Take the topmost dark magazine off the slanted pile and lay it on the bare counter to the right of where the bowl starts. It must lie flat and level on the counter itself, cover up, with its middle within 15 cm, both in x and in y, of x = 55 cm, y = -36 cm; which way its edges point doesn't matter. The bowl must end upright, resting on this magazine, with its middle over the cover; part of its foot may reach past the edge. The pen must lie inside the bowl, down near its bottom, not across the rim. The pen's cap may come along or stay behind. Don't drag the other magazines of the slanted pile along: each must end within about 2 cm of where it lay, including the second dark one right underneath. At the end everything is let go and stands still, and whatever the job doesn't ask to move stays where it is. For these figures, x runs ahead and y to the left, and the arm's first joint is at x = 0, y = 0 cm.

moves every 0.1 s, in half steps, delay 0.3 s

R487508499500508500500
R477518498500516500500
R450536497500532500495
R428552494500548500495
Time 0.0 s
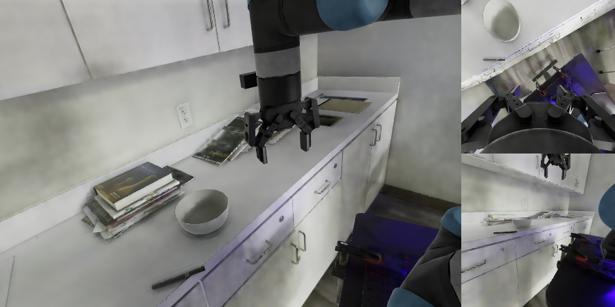C526 R517560361502600499596498529085

R404572490500562500490
R387586488500574500490
R376596485500582500490
R372600484500586500490
R367604483500588500490
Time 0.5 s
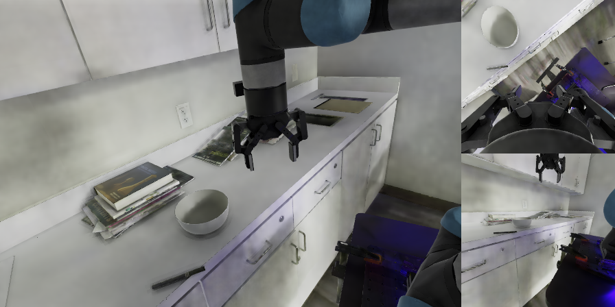C526 R508566361501600499600499508080

R367604483500590500491
R367606481500590500490
R365604483500590500491
R364602484500590500490
R364602484500590500491
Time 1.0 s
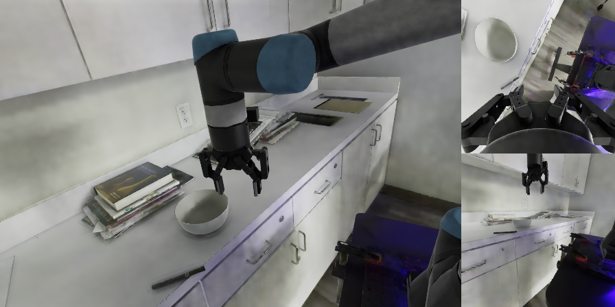C526 R488580359501600499593499463066

R364602484500590500490
R364602484502590499491
R368604485502590499490
R370606486502590499491
R381610487500570500492
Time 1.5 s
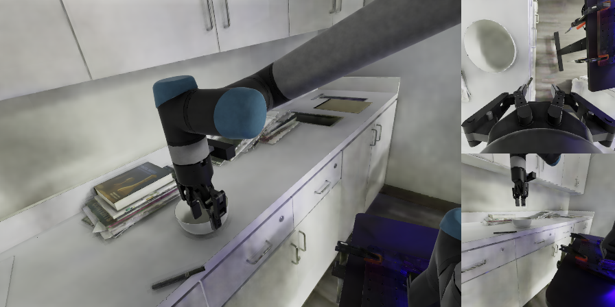C526 R467595357500600499566499425056

R392614489500552500493
R413602490500532500495
R433590490500518500500
R454568491500508500500
R469550493
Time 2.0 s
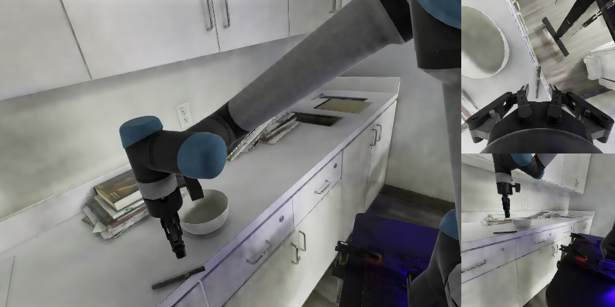C526 R449611356500600500533500406044

R483532496
R489520497
R495510497
R497506497
R499504496
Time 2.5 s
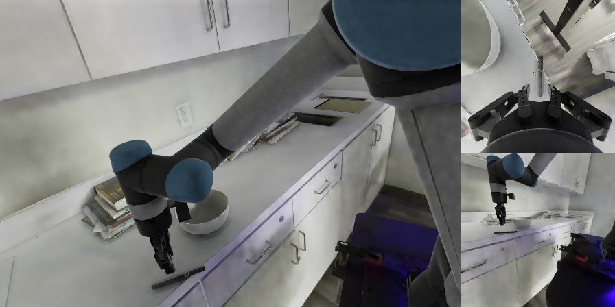C526 R443619355500600500530500405042

R499504498
R501504498
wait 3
R508520498499502498494
R514540496499502498494
R517556495499502498488
R520566497499502498488
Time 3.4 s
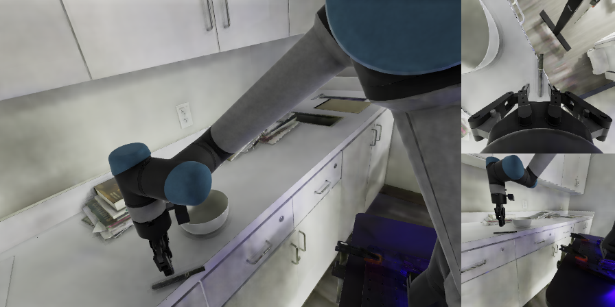C526 R443620355500600500530500405042

R516558498499502498491
R512548499499502498491
R508532500
R507520502
R505512503
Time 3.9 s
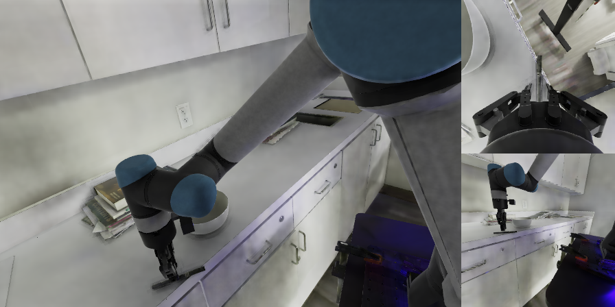C526 R445628354500600500529500404030

R505506503
R505504503
R505504503
R503502503
R503502503
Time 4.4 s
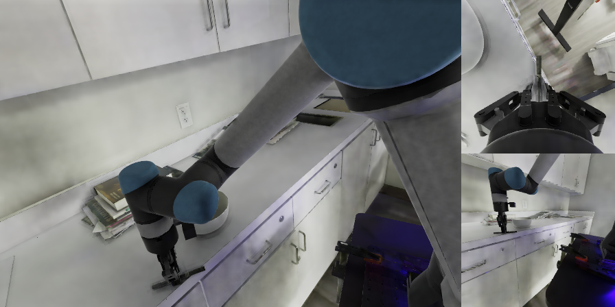C526 R445630354501600500529499404027

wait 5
R499500498
R499502498
R499504498
R499506498
R499506498
R499506498
R499506498
R499506498
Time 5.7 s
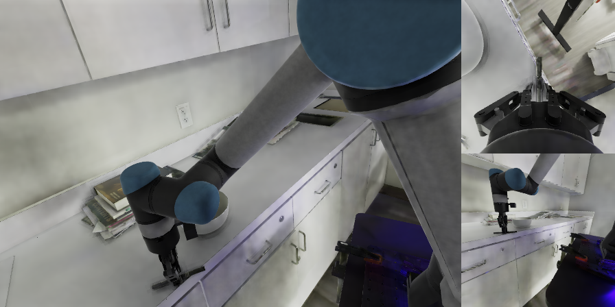C526 R446631355501600500529499404027

R499506498
R500500500
hold
R502498499
R502496499
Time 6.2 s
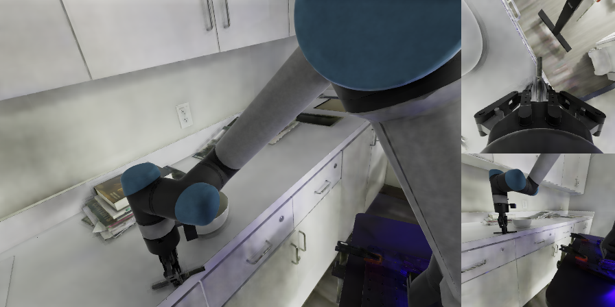C526 R446631355501600500529499404027

R501494498
R501494498
R501492498
R499492498
R499490498500500500472
R499490498500500500472
R498490499501500502472
R498490499
R496490499501500502486
R498492499501500502490
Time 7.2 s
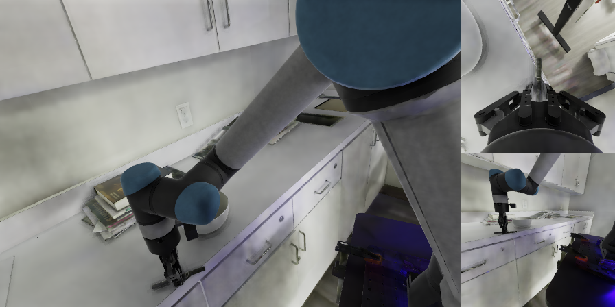C526 R446631355502600499529499404014

R498494499500500500490
R498498499500500500490
hold
hold
R499480502
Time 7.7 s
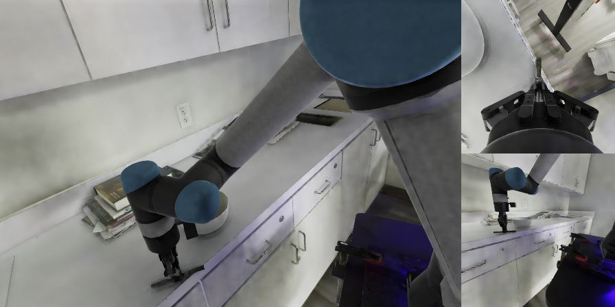C526 R446630355501600500528499404009

R501460504
R503418510
R504382515
R512370553
R519366590
R529402637
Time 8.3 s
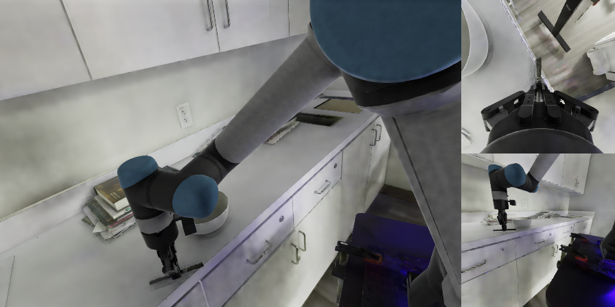C526 R446624355501600500529499404009

R538436672
R545468697
R548488709
R546500701
R545506689
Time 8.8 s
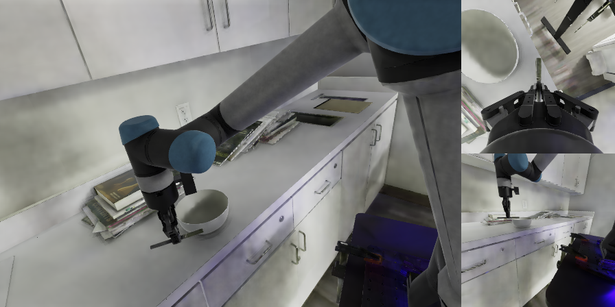C526 R449608371501600500529499404009

R538508655
R530510624
R523508589
R517508564
R512508540
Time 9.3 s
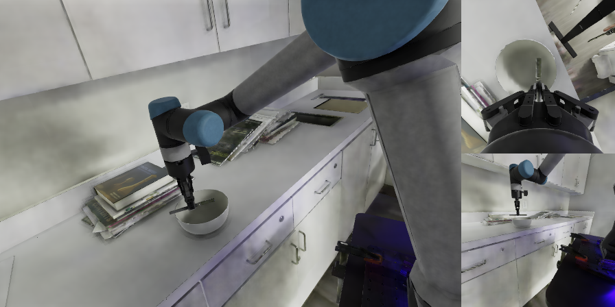C526 R455608398501600500529500404009

R508508525
R506506515
R504506509
R504506507
R503506505
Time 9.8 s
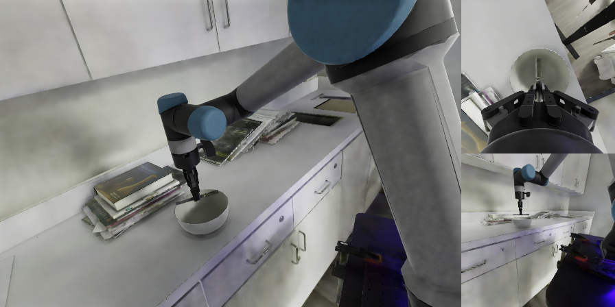C526 R457608405500600500529500404009

R503504505
R502502501
R501502502
hold
hold
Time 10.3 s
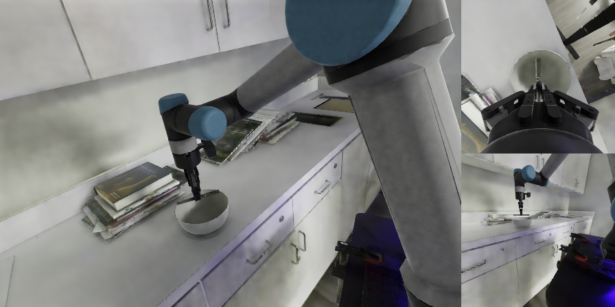C526 R457609406501600500529499404009

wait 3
R498516494
R500536492
R499564490
R500590485
R501592487
R501588487
R501570489500500500516
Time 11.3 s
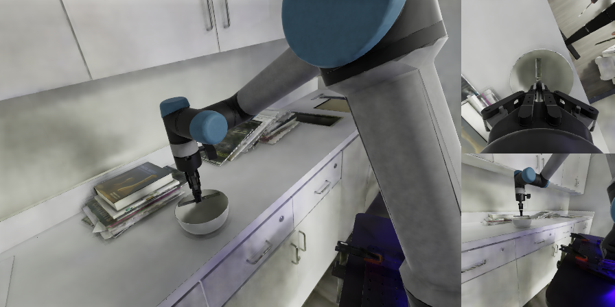C526 R457613406501600500528500404009

R502554491500500500516
R502536491500500500516
R502522491499500498516
R502514493498500499508
R502510493
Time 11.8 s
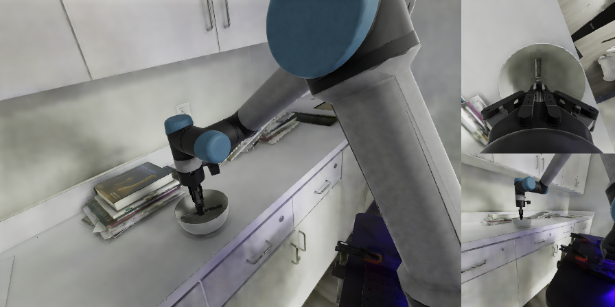C526 R457624406500600500528500404017

R502506493
R500504494
R501504496
R501502496
hold
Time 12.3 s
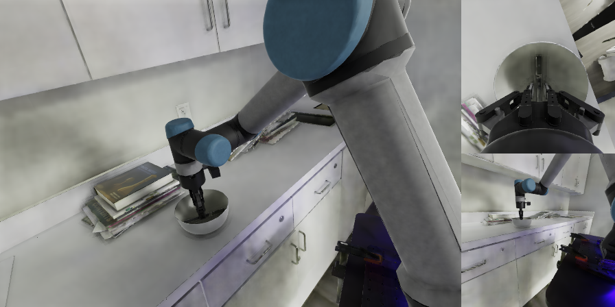C526 R457625405501600500528500404025

R499480498
R499460498
R501416504
R501376510
R508368556511488510500
R517372599521476517500
R526404648531464525500
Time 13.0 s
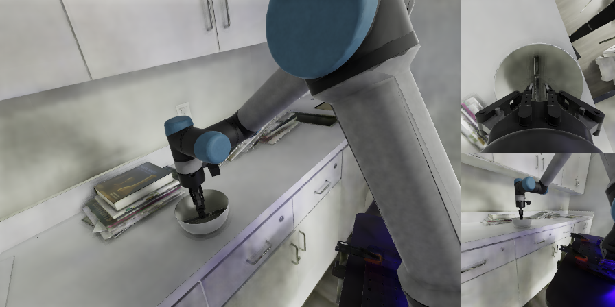C526 R458621404502600499528498404025

R535434683537456532500
R539458707542450535505
R544476718543448536505
R548490723544446536507
R548502725544446536506
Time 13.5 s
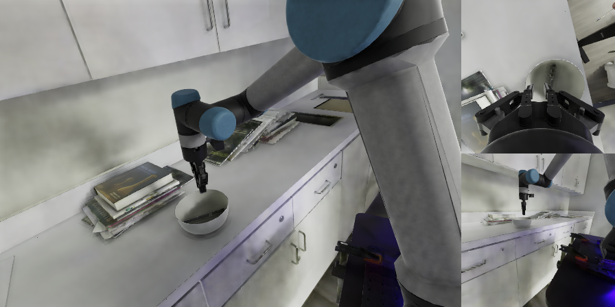C526 R460607422490599510542513410025

R550516723544446536500
R549528721546446535500
R550542718546446535500
R548552717547446537500
R545556699542450535500
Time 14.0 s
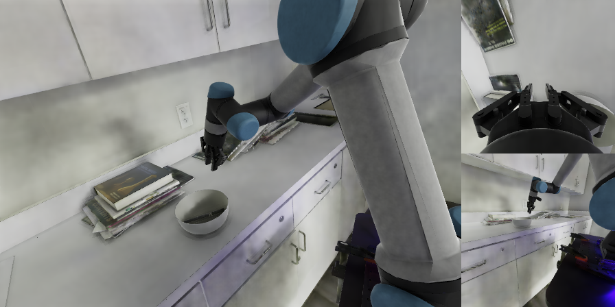C526 R466607455466591524560541431031

R543558683539454531500
R536550648531464525500
R531540618526472520500
R522528585520480513500
R516518562515486511500
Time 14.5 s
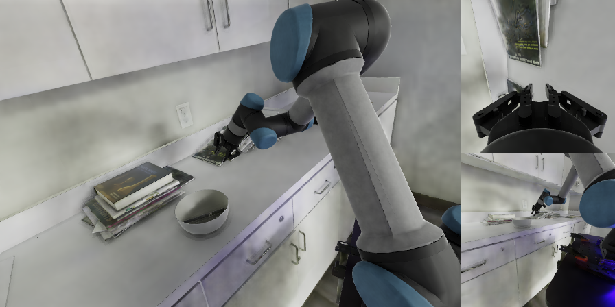C526 R472616484444577530565564458031

R512510540510492506500
R509502527507496504500
R506498517
R505496513
R504496509
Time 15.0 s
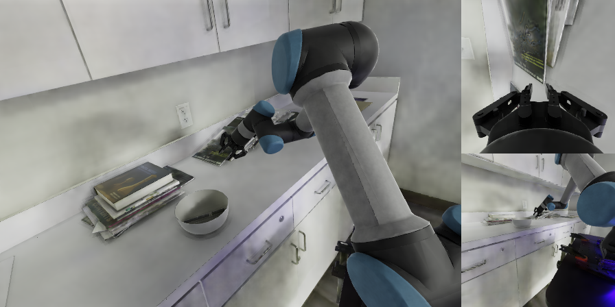C526 R474620493436571530564570469031

R504496509
R504496507
R503496505
R503498503
hold
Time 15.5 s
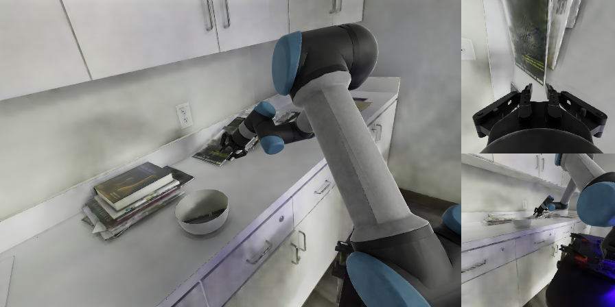C526 R475620495436570531564571470031

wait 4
R498514507
R497528513498498499500
R495538520
R492546525
R489544528
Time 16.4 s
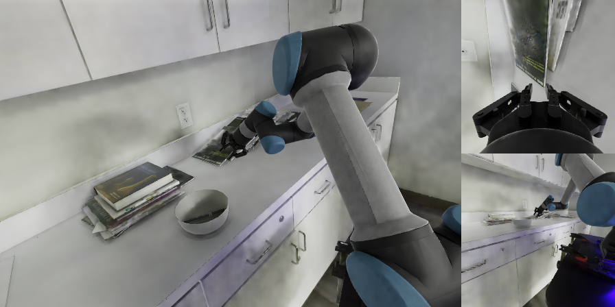C526 R475620496436570531564571471031

R484540527
R482530525
R477520523
R478512518
R479508514
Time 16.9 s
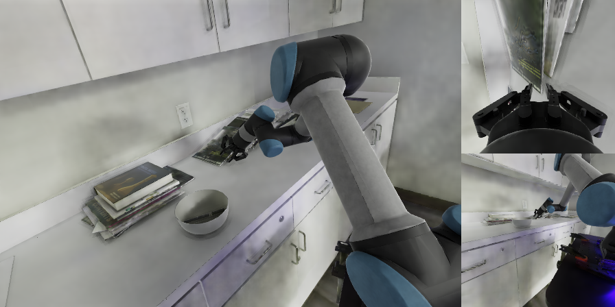C526 R474626500436571530564571471031

R484504508498500501469
R489504505498500501469
R492504500498500501469
R494504500
R493502498500500500482
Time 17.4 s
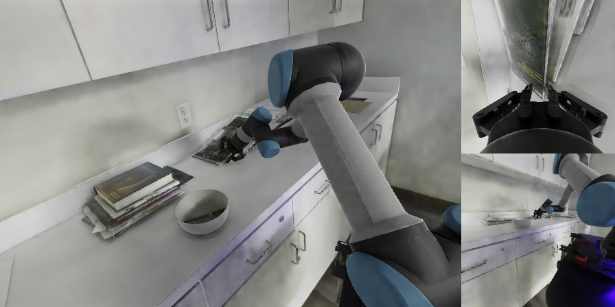C526 R472627502436571530564571471031

R495502497500500500484
R495502497500500500484
R495502497499500498484
R497502497
hold
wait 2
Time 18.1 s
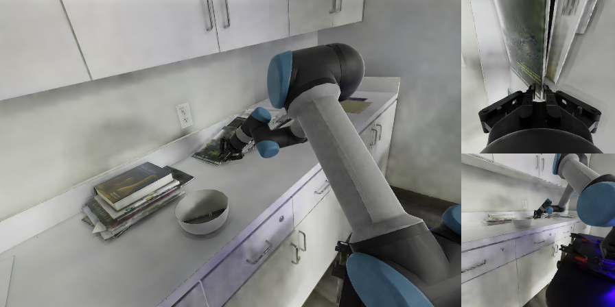C526 R471628502436571530564571470016

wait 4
R499492498505498505490
R498484494511494510490
R495466489523490519490
R496450485534486526490
R507430469542482533490
R518412456545480540487
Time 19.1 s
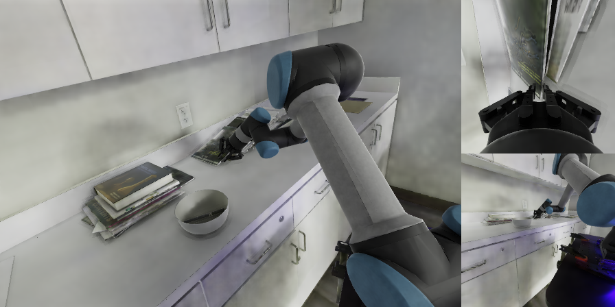C526 R470626502434568531563573473015

R538402432544480542488
R557396411540480543491
R577410381526488535493
R591426357513494528494
R602446335501500518500
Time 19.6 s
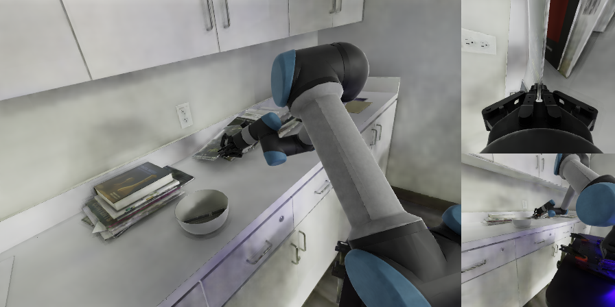C526 R471616496420547537549587495006

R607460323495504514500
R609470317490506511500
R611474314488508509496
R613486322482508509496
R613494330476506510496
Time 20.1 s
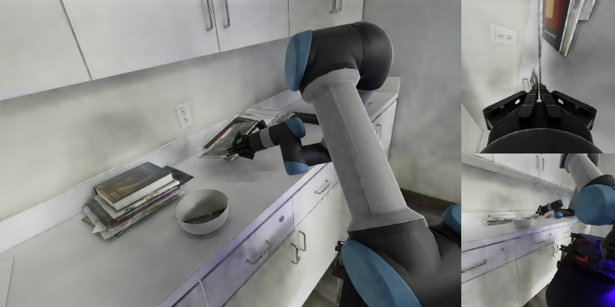C526 R485608473414536536538592499004

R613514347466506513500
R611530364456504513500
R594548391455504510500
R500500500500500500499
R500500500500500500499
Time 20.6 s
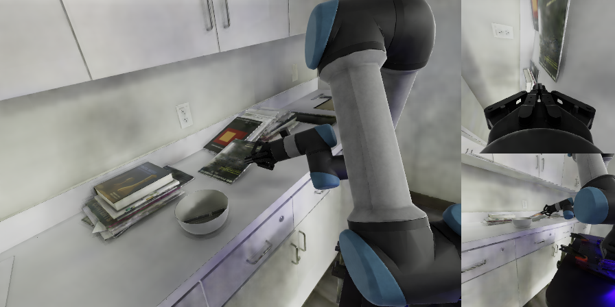C526 R502608448413536534533593485001

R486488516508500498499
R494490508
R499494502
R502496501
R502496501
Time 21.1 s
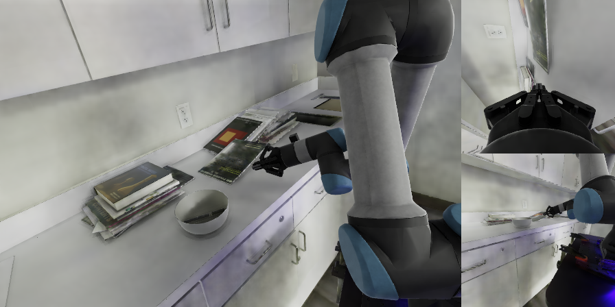C526 R505610444413537532532592480001

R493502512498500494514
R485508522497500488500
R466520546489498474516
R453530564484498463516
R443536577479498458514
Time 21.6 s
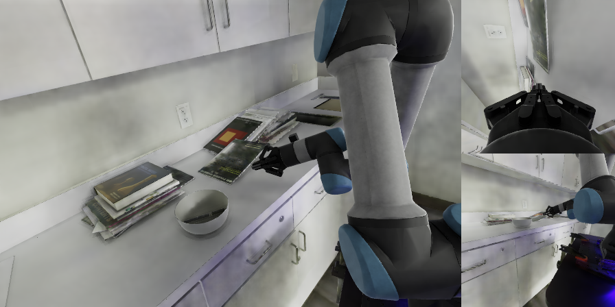C526 R504611445413539532533592479001

R440538580478498454512
R448532569481498459514
R455526557485498467514
R467518542490498476507
R476512529492498484506
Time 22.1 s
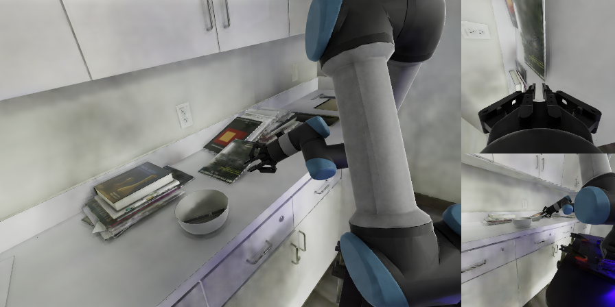C526 R497616455423557527550581471025

R486508518495498489500
R492506510496500493500
R495504505
hold
hold
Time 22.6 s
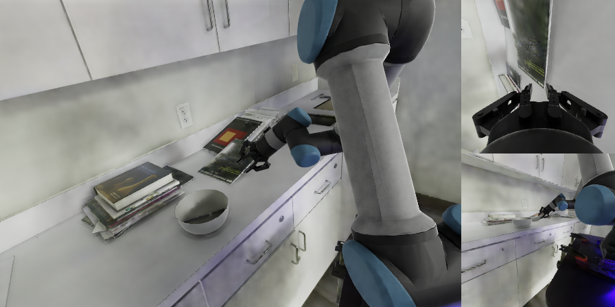C526 R493618460429567523559574467032

hold
hold
hold
hold
R505510513
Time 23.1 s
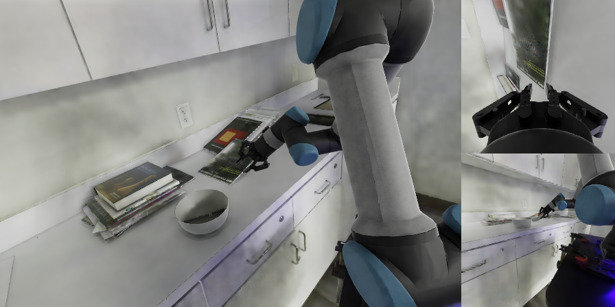C526 R492618460430568523560573467032

R510520524
R519532541502502499500
R525544556
R518544555
R509544551
R499534544
R491524535
R485516531
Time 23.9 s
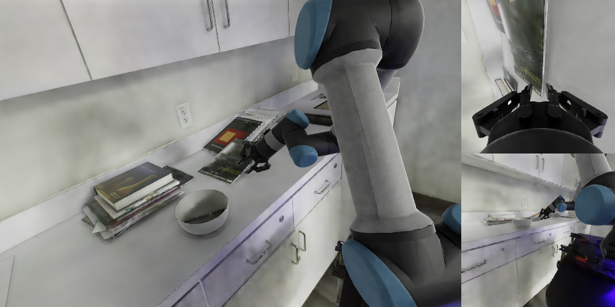C526 R494624467430568523560573467032

R480508528
R481504522
R482502519
R487502512500500500468
R492502508500500500468
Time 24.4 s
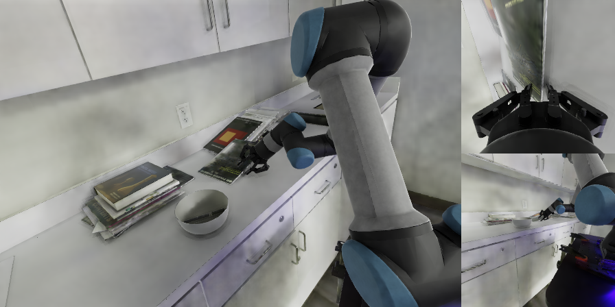C526 R492627472430568524560573467032

R495500505500500500468
R499500502
R500500500500500500479
R500502500500500500479
R501502498500500500479
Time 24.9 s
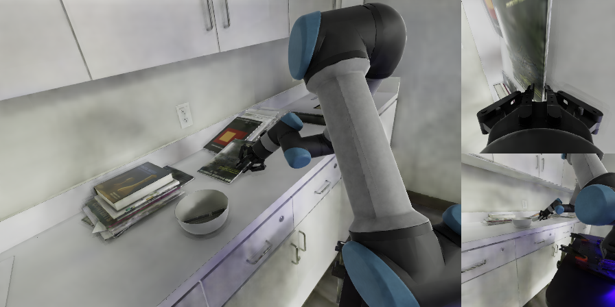C526 R491627473430568524560573467021

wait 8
R499490498505500503490
R499480496512498507490
R498460492525494518490
R497440488538490527490
R508418475542488535481
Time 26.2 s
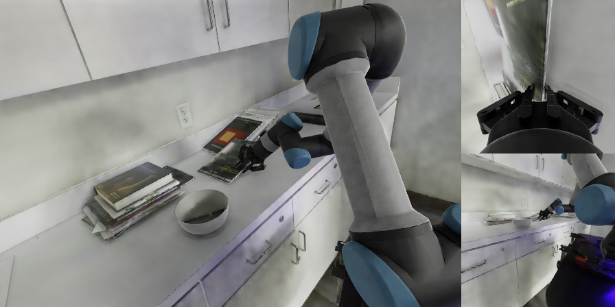C526 R491627473430567525559574468020

R519404462544488540483
R543400441538488544486
R561402426532488545489
R585428414512496538491
R602452405493502529494
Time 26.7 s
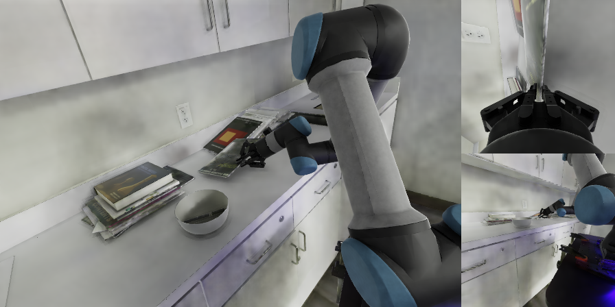C526 R491617470419549532547587486008

R611482403476508521500
R617502401467512515500
R605526413463512508500
R594544424463510501496
R572564442466508494496
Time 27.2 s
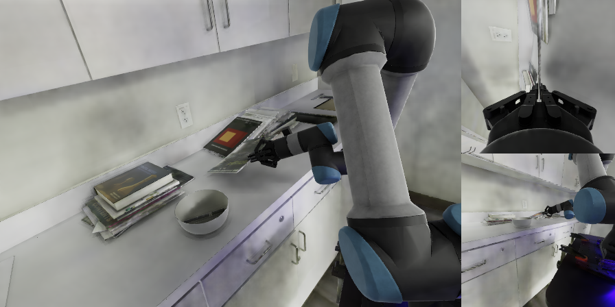C526 R505610456412536532532593485004

R553576457470506487496
R536578470475504484496
R524576481479502483494
R516562490484500486514
R511548493489500488512
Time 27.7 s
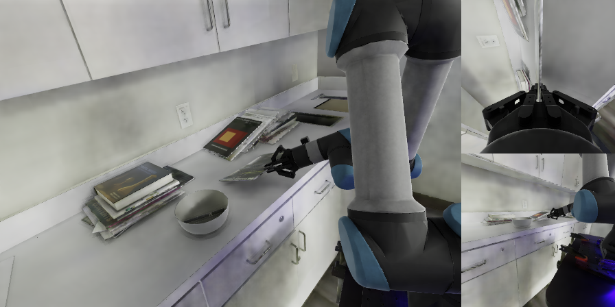C526 R517619446414542528533589467007

R507532496492500492511
R504520499495500495510
R502510501
R501504502
hold
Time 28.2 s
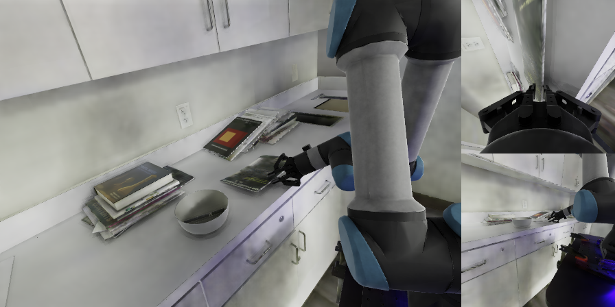C526 R519626444417550525538584461021

R501500504
R501498504
R501498504
hold
hold
hold
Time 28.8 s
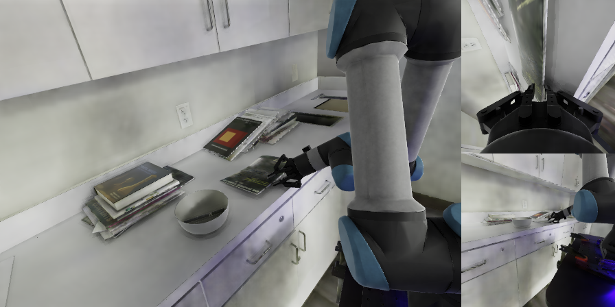C526 R519627444417550525539583460021

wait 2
R512500489
R523500476
R532492463499500496500
R535486454498500494500
R518452450496498478500
R499420449495496464500
R472394439492494446509
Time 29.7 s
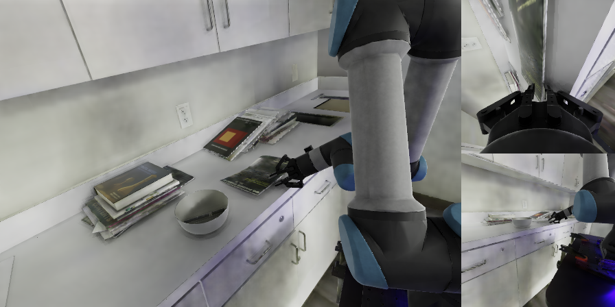C526 R521627442418551525539583461021

R448378429489492433509
R418398406488492431512
R394418387488492431512
R376450371489492435508
R365474362492494438506
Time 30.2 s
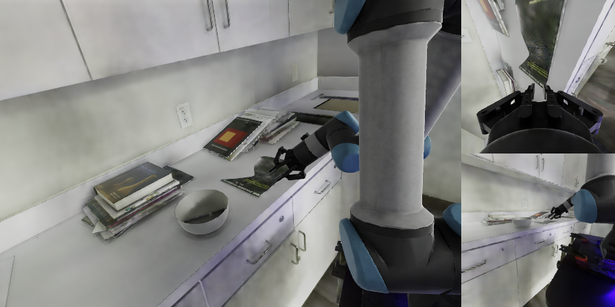C526 R518614434431570520559570459029

R359490357493494440507
R357498355493494442506
R366502367495494448505
R377504377494494454505
R402504401497496464500
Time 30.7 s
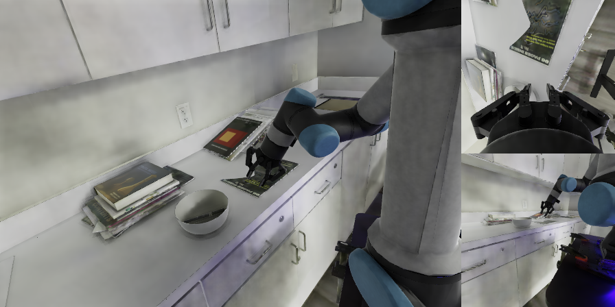C526 R499609414458590513580543459036

R422504423496496470500
R447504446497498480500
R463504462498498486500
R477504477497500490500
R488504487
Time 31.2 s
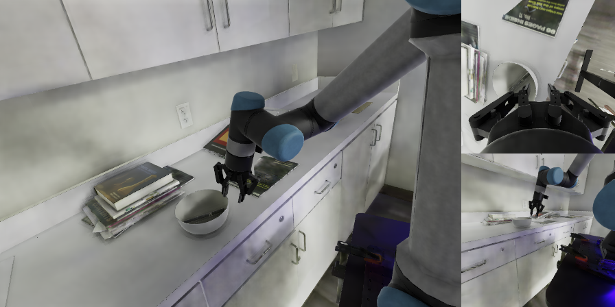C526 R483609399477597510588525460041

R494502493
R497502497
hold
hold
hold
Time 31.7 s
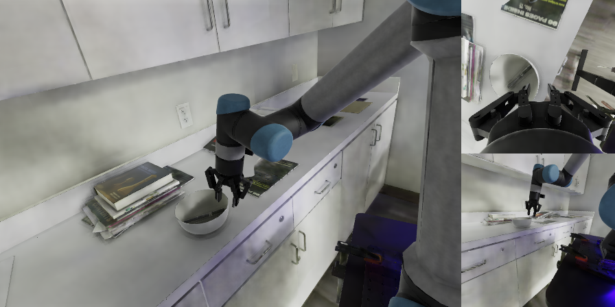C526 R480609396480598509589521460041

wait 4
R498514499
R497528497
R493544498501498502494
R491558496501498502494
R491556498501500502489
R491552498500500500489
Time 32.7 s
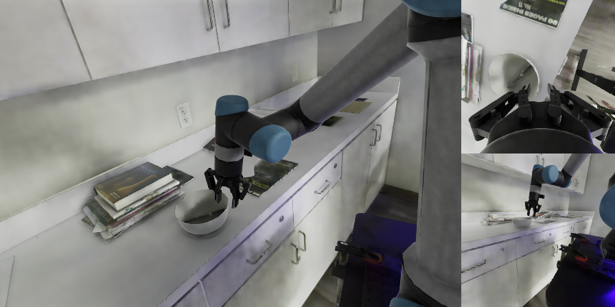C526 R479611396481598509589521460041

R495542497500500500492
R498532499500500500493
R499522498500500500469
R501516498500500500470
R501510498500500500472
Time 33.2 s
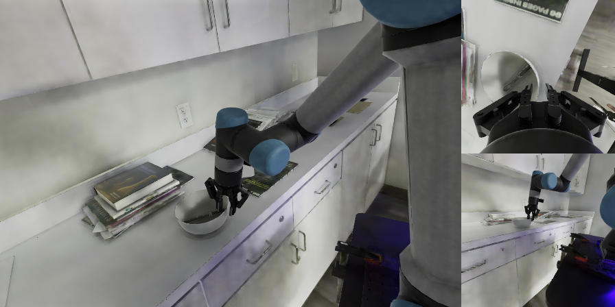C526 R478618396480598509589522460030

R501506496500500500472
R501504496500500500486
R501504496
R501504498
hold
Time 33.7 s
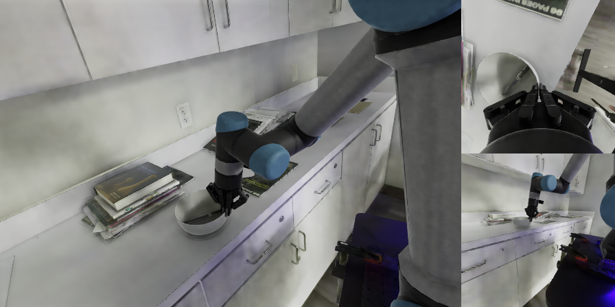C526 R478619396480598509589522460003

hold
hold
hold
hold
hold
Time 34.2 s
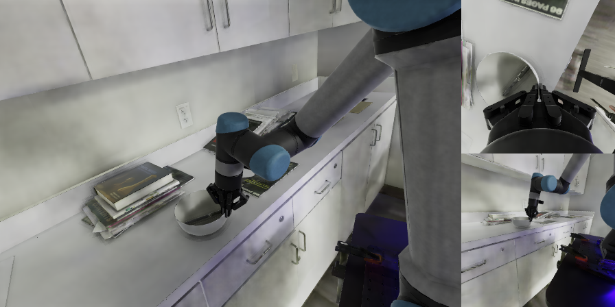C526 R478620396480598509589522460003

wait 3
R505482505
R511462510
R535444538
R555428570
R586436608
R610450637
R626466658
R636476667
R642484674
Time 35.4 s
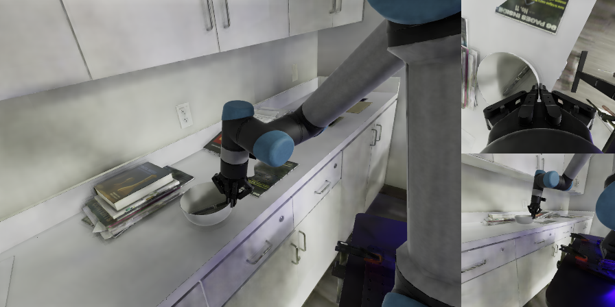C526 R486613404481598508589521460003

R645486675
R647490677
R648490679
R644492673
R641492668
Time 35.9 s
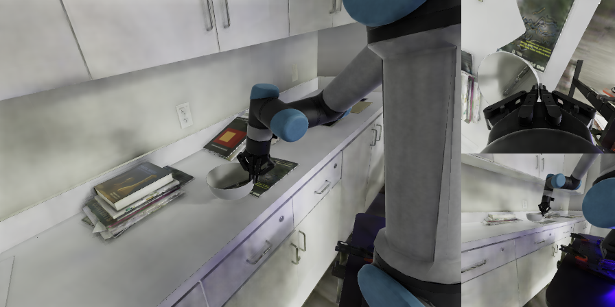C526 R506611428480598508589521460003

R620506643
R599520619
R570534585
R546544556
R528540536
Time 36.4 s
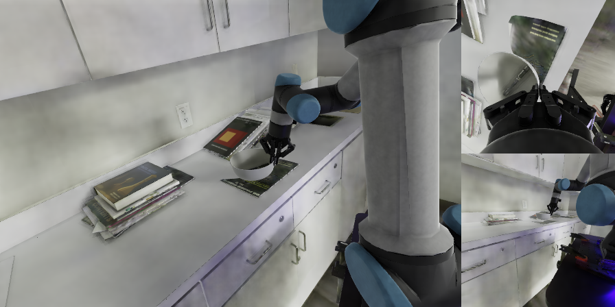C526 R526612452480598508589521460003

R516534523
R508520516
R505512511
R504504507
R503500505
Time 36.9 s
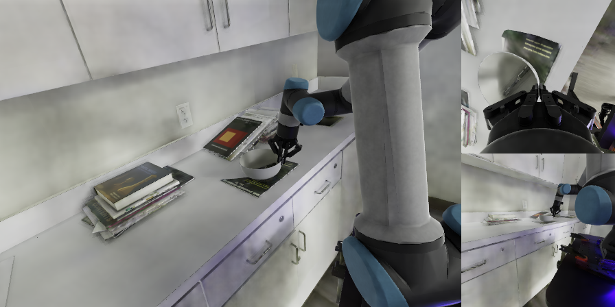C526 R531618458480598509589521460003

R503500503
R503498503
R503498503
hold
hold
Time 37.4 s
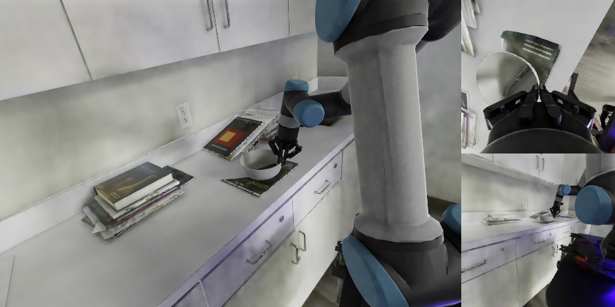C526 R531619459480598509589522460003

R501498502500500500526
R501498502500500500526
R502490499500500500526
R504482499500500500526
R507456496500500500514
R513432495
R528406489
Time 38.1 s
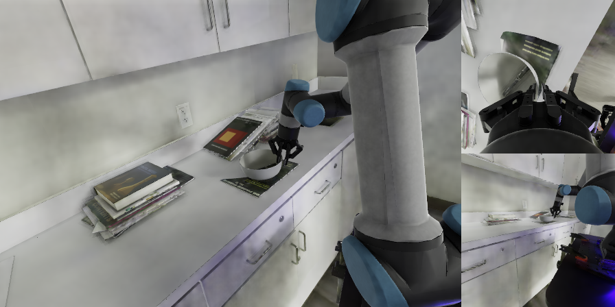C526 R532618459480598509589522460029

R541386483
R544394480
R544406480
R535428483
R528448487
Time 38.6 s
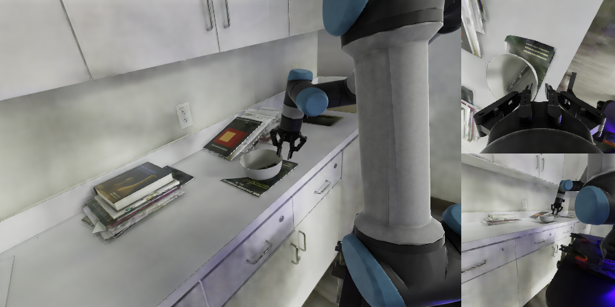C526 R535607457480598508589522460029

R516466492
R509478496
R504486499
R502490499
R500492500
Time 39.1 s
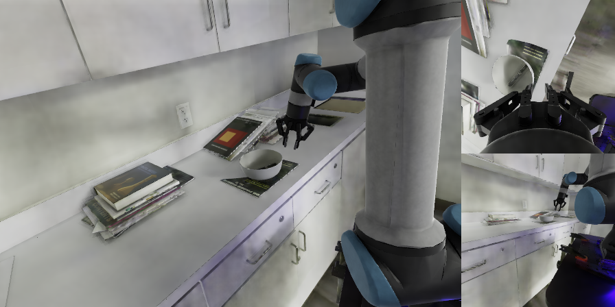C526 R540599455480598508589522460029

R500494500
hold
hold
hold
hold
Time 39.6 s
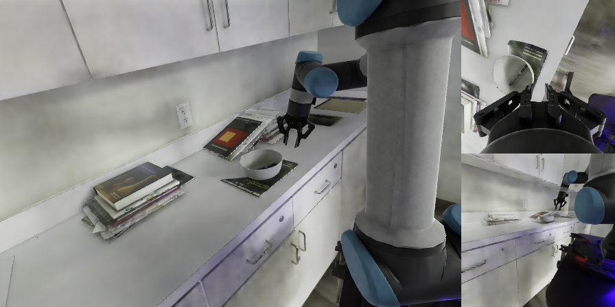C526 R540598455480598509589522460029

hold
hold
hold
hold
hold
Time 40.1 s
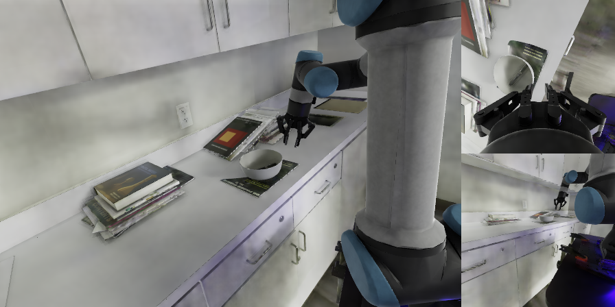C526 R540597455480598509589522460029

hold
hold
hold
hold
hold
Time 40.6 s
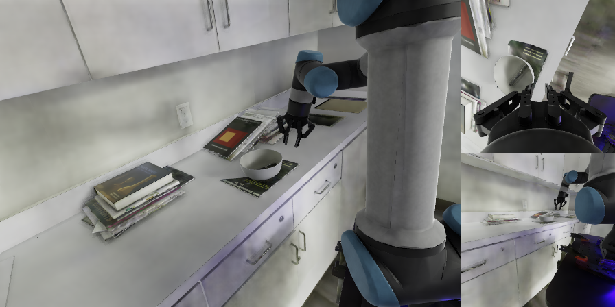C526 R540597455480598509589522460029

hold
hold
hold
hold
hold
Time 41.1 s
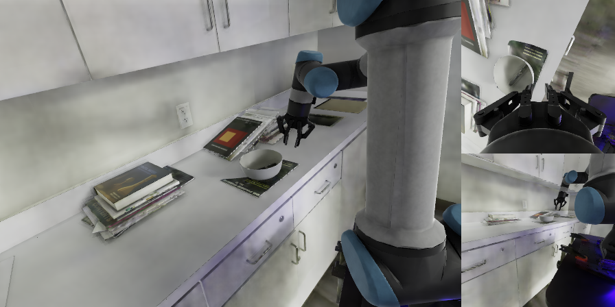C526 R540598455480598509589522460029

done
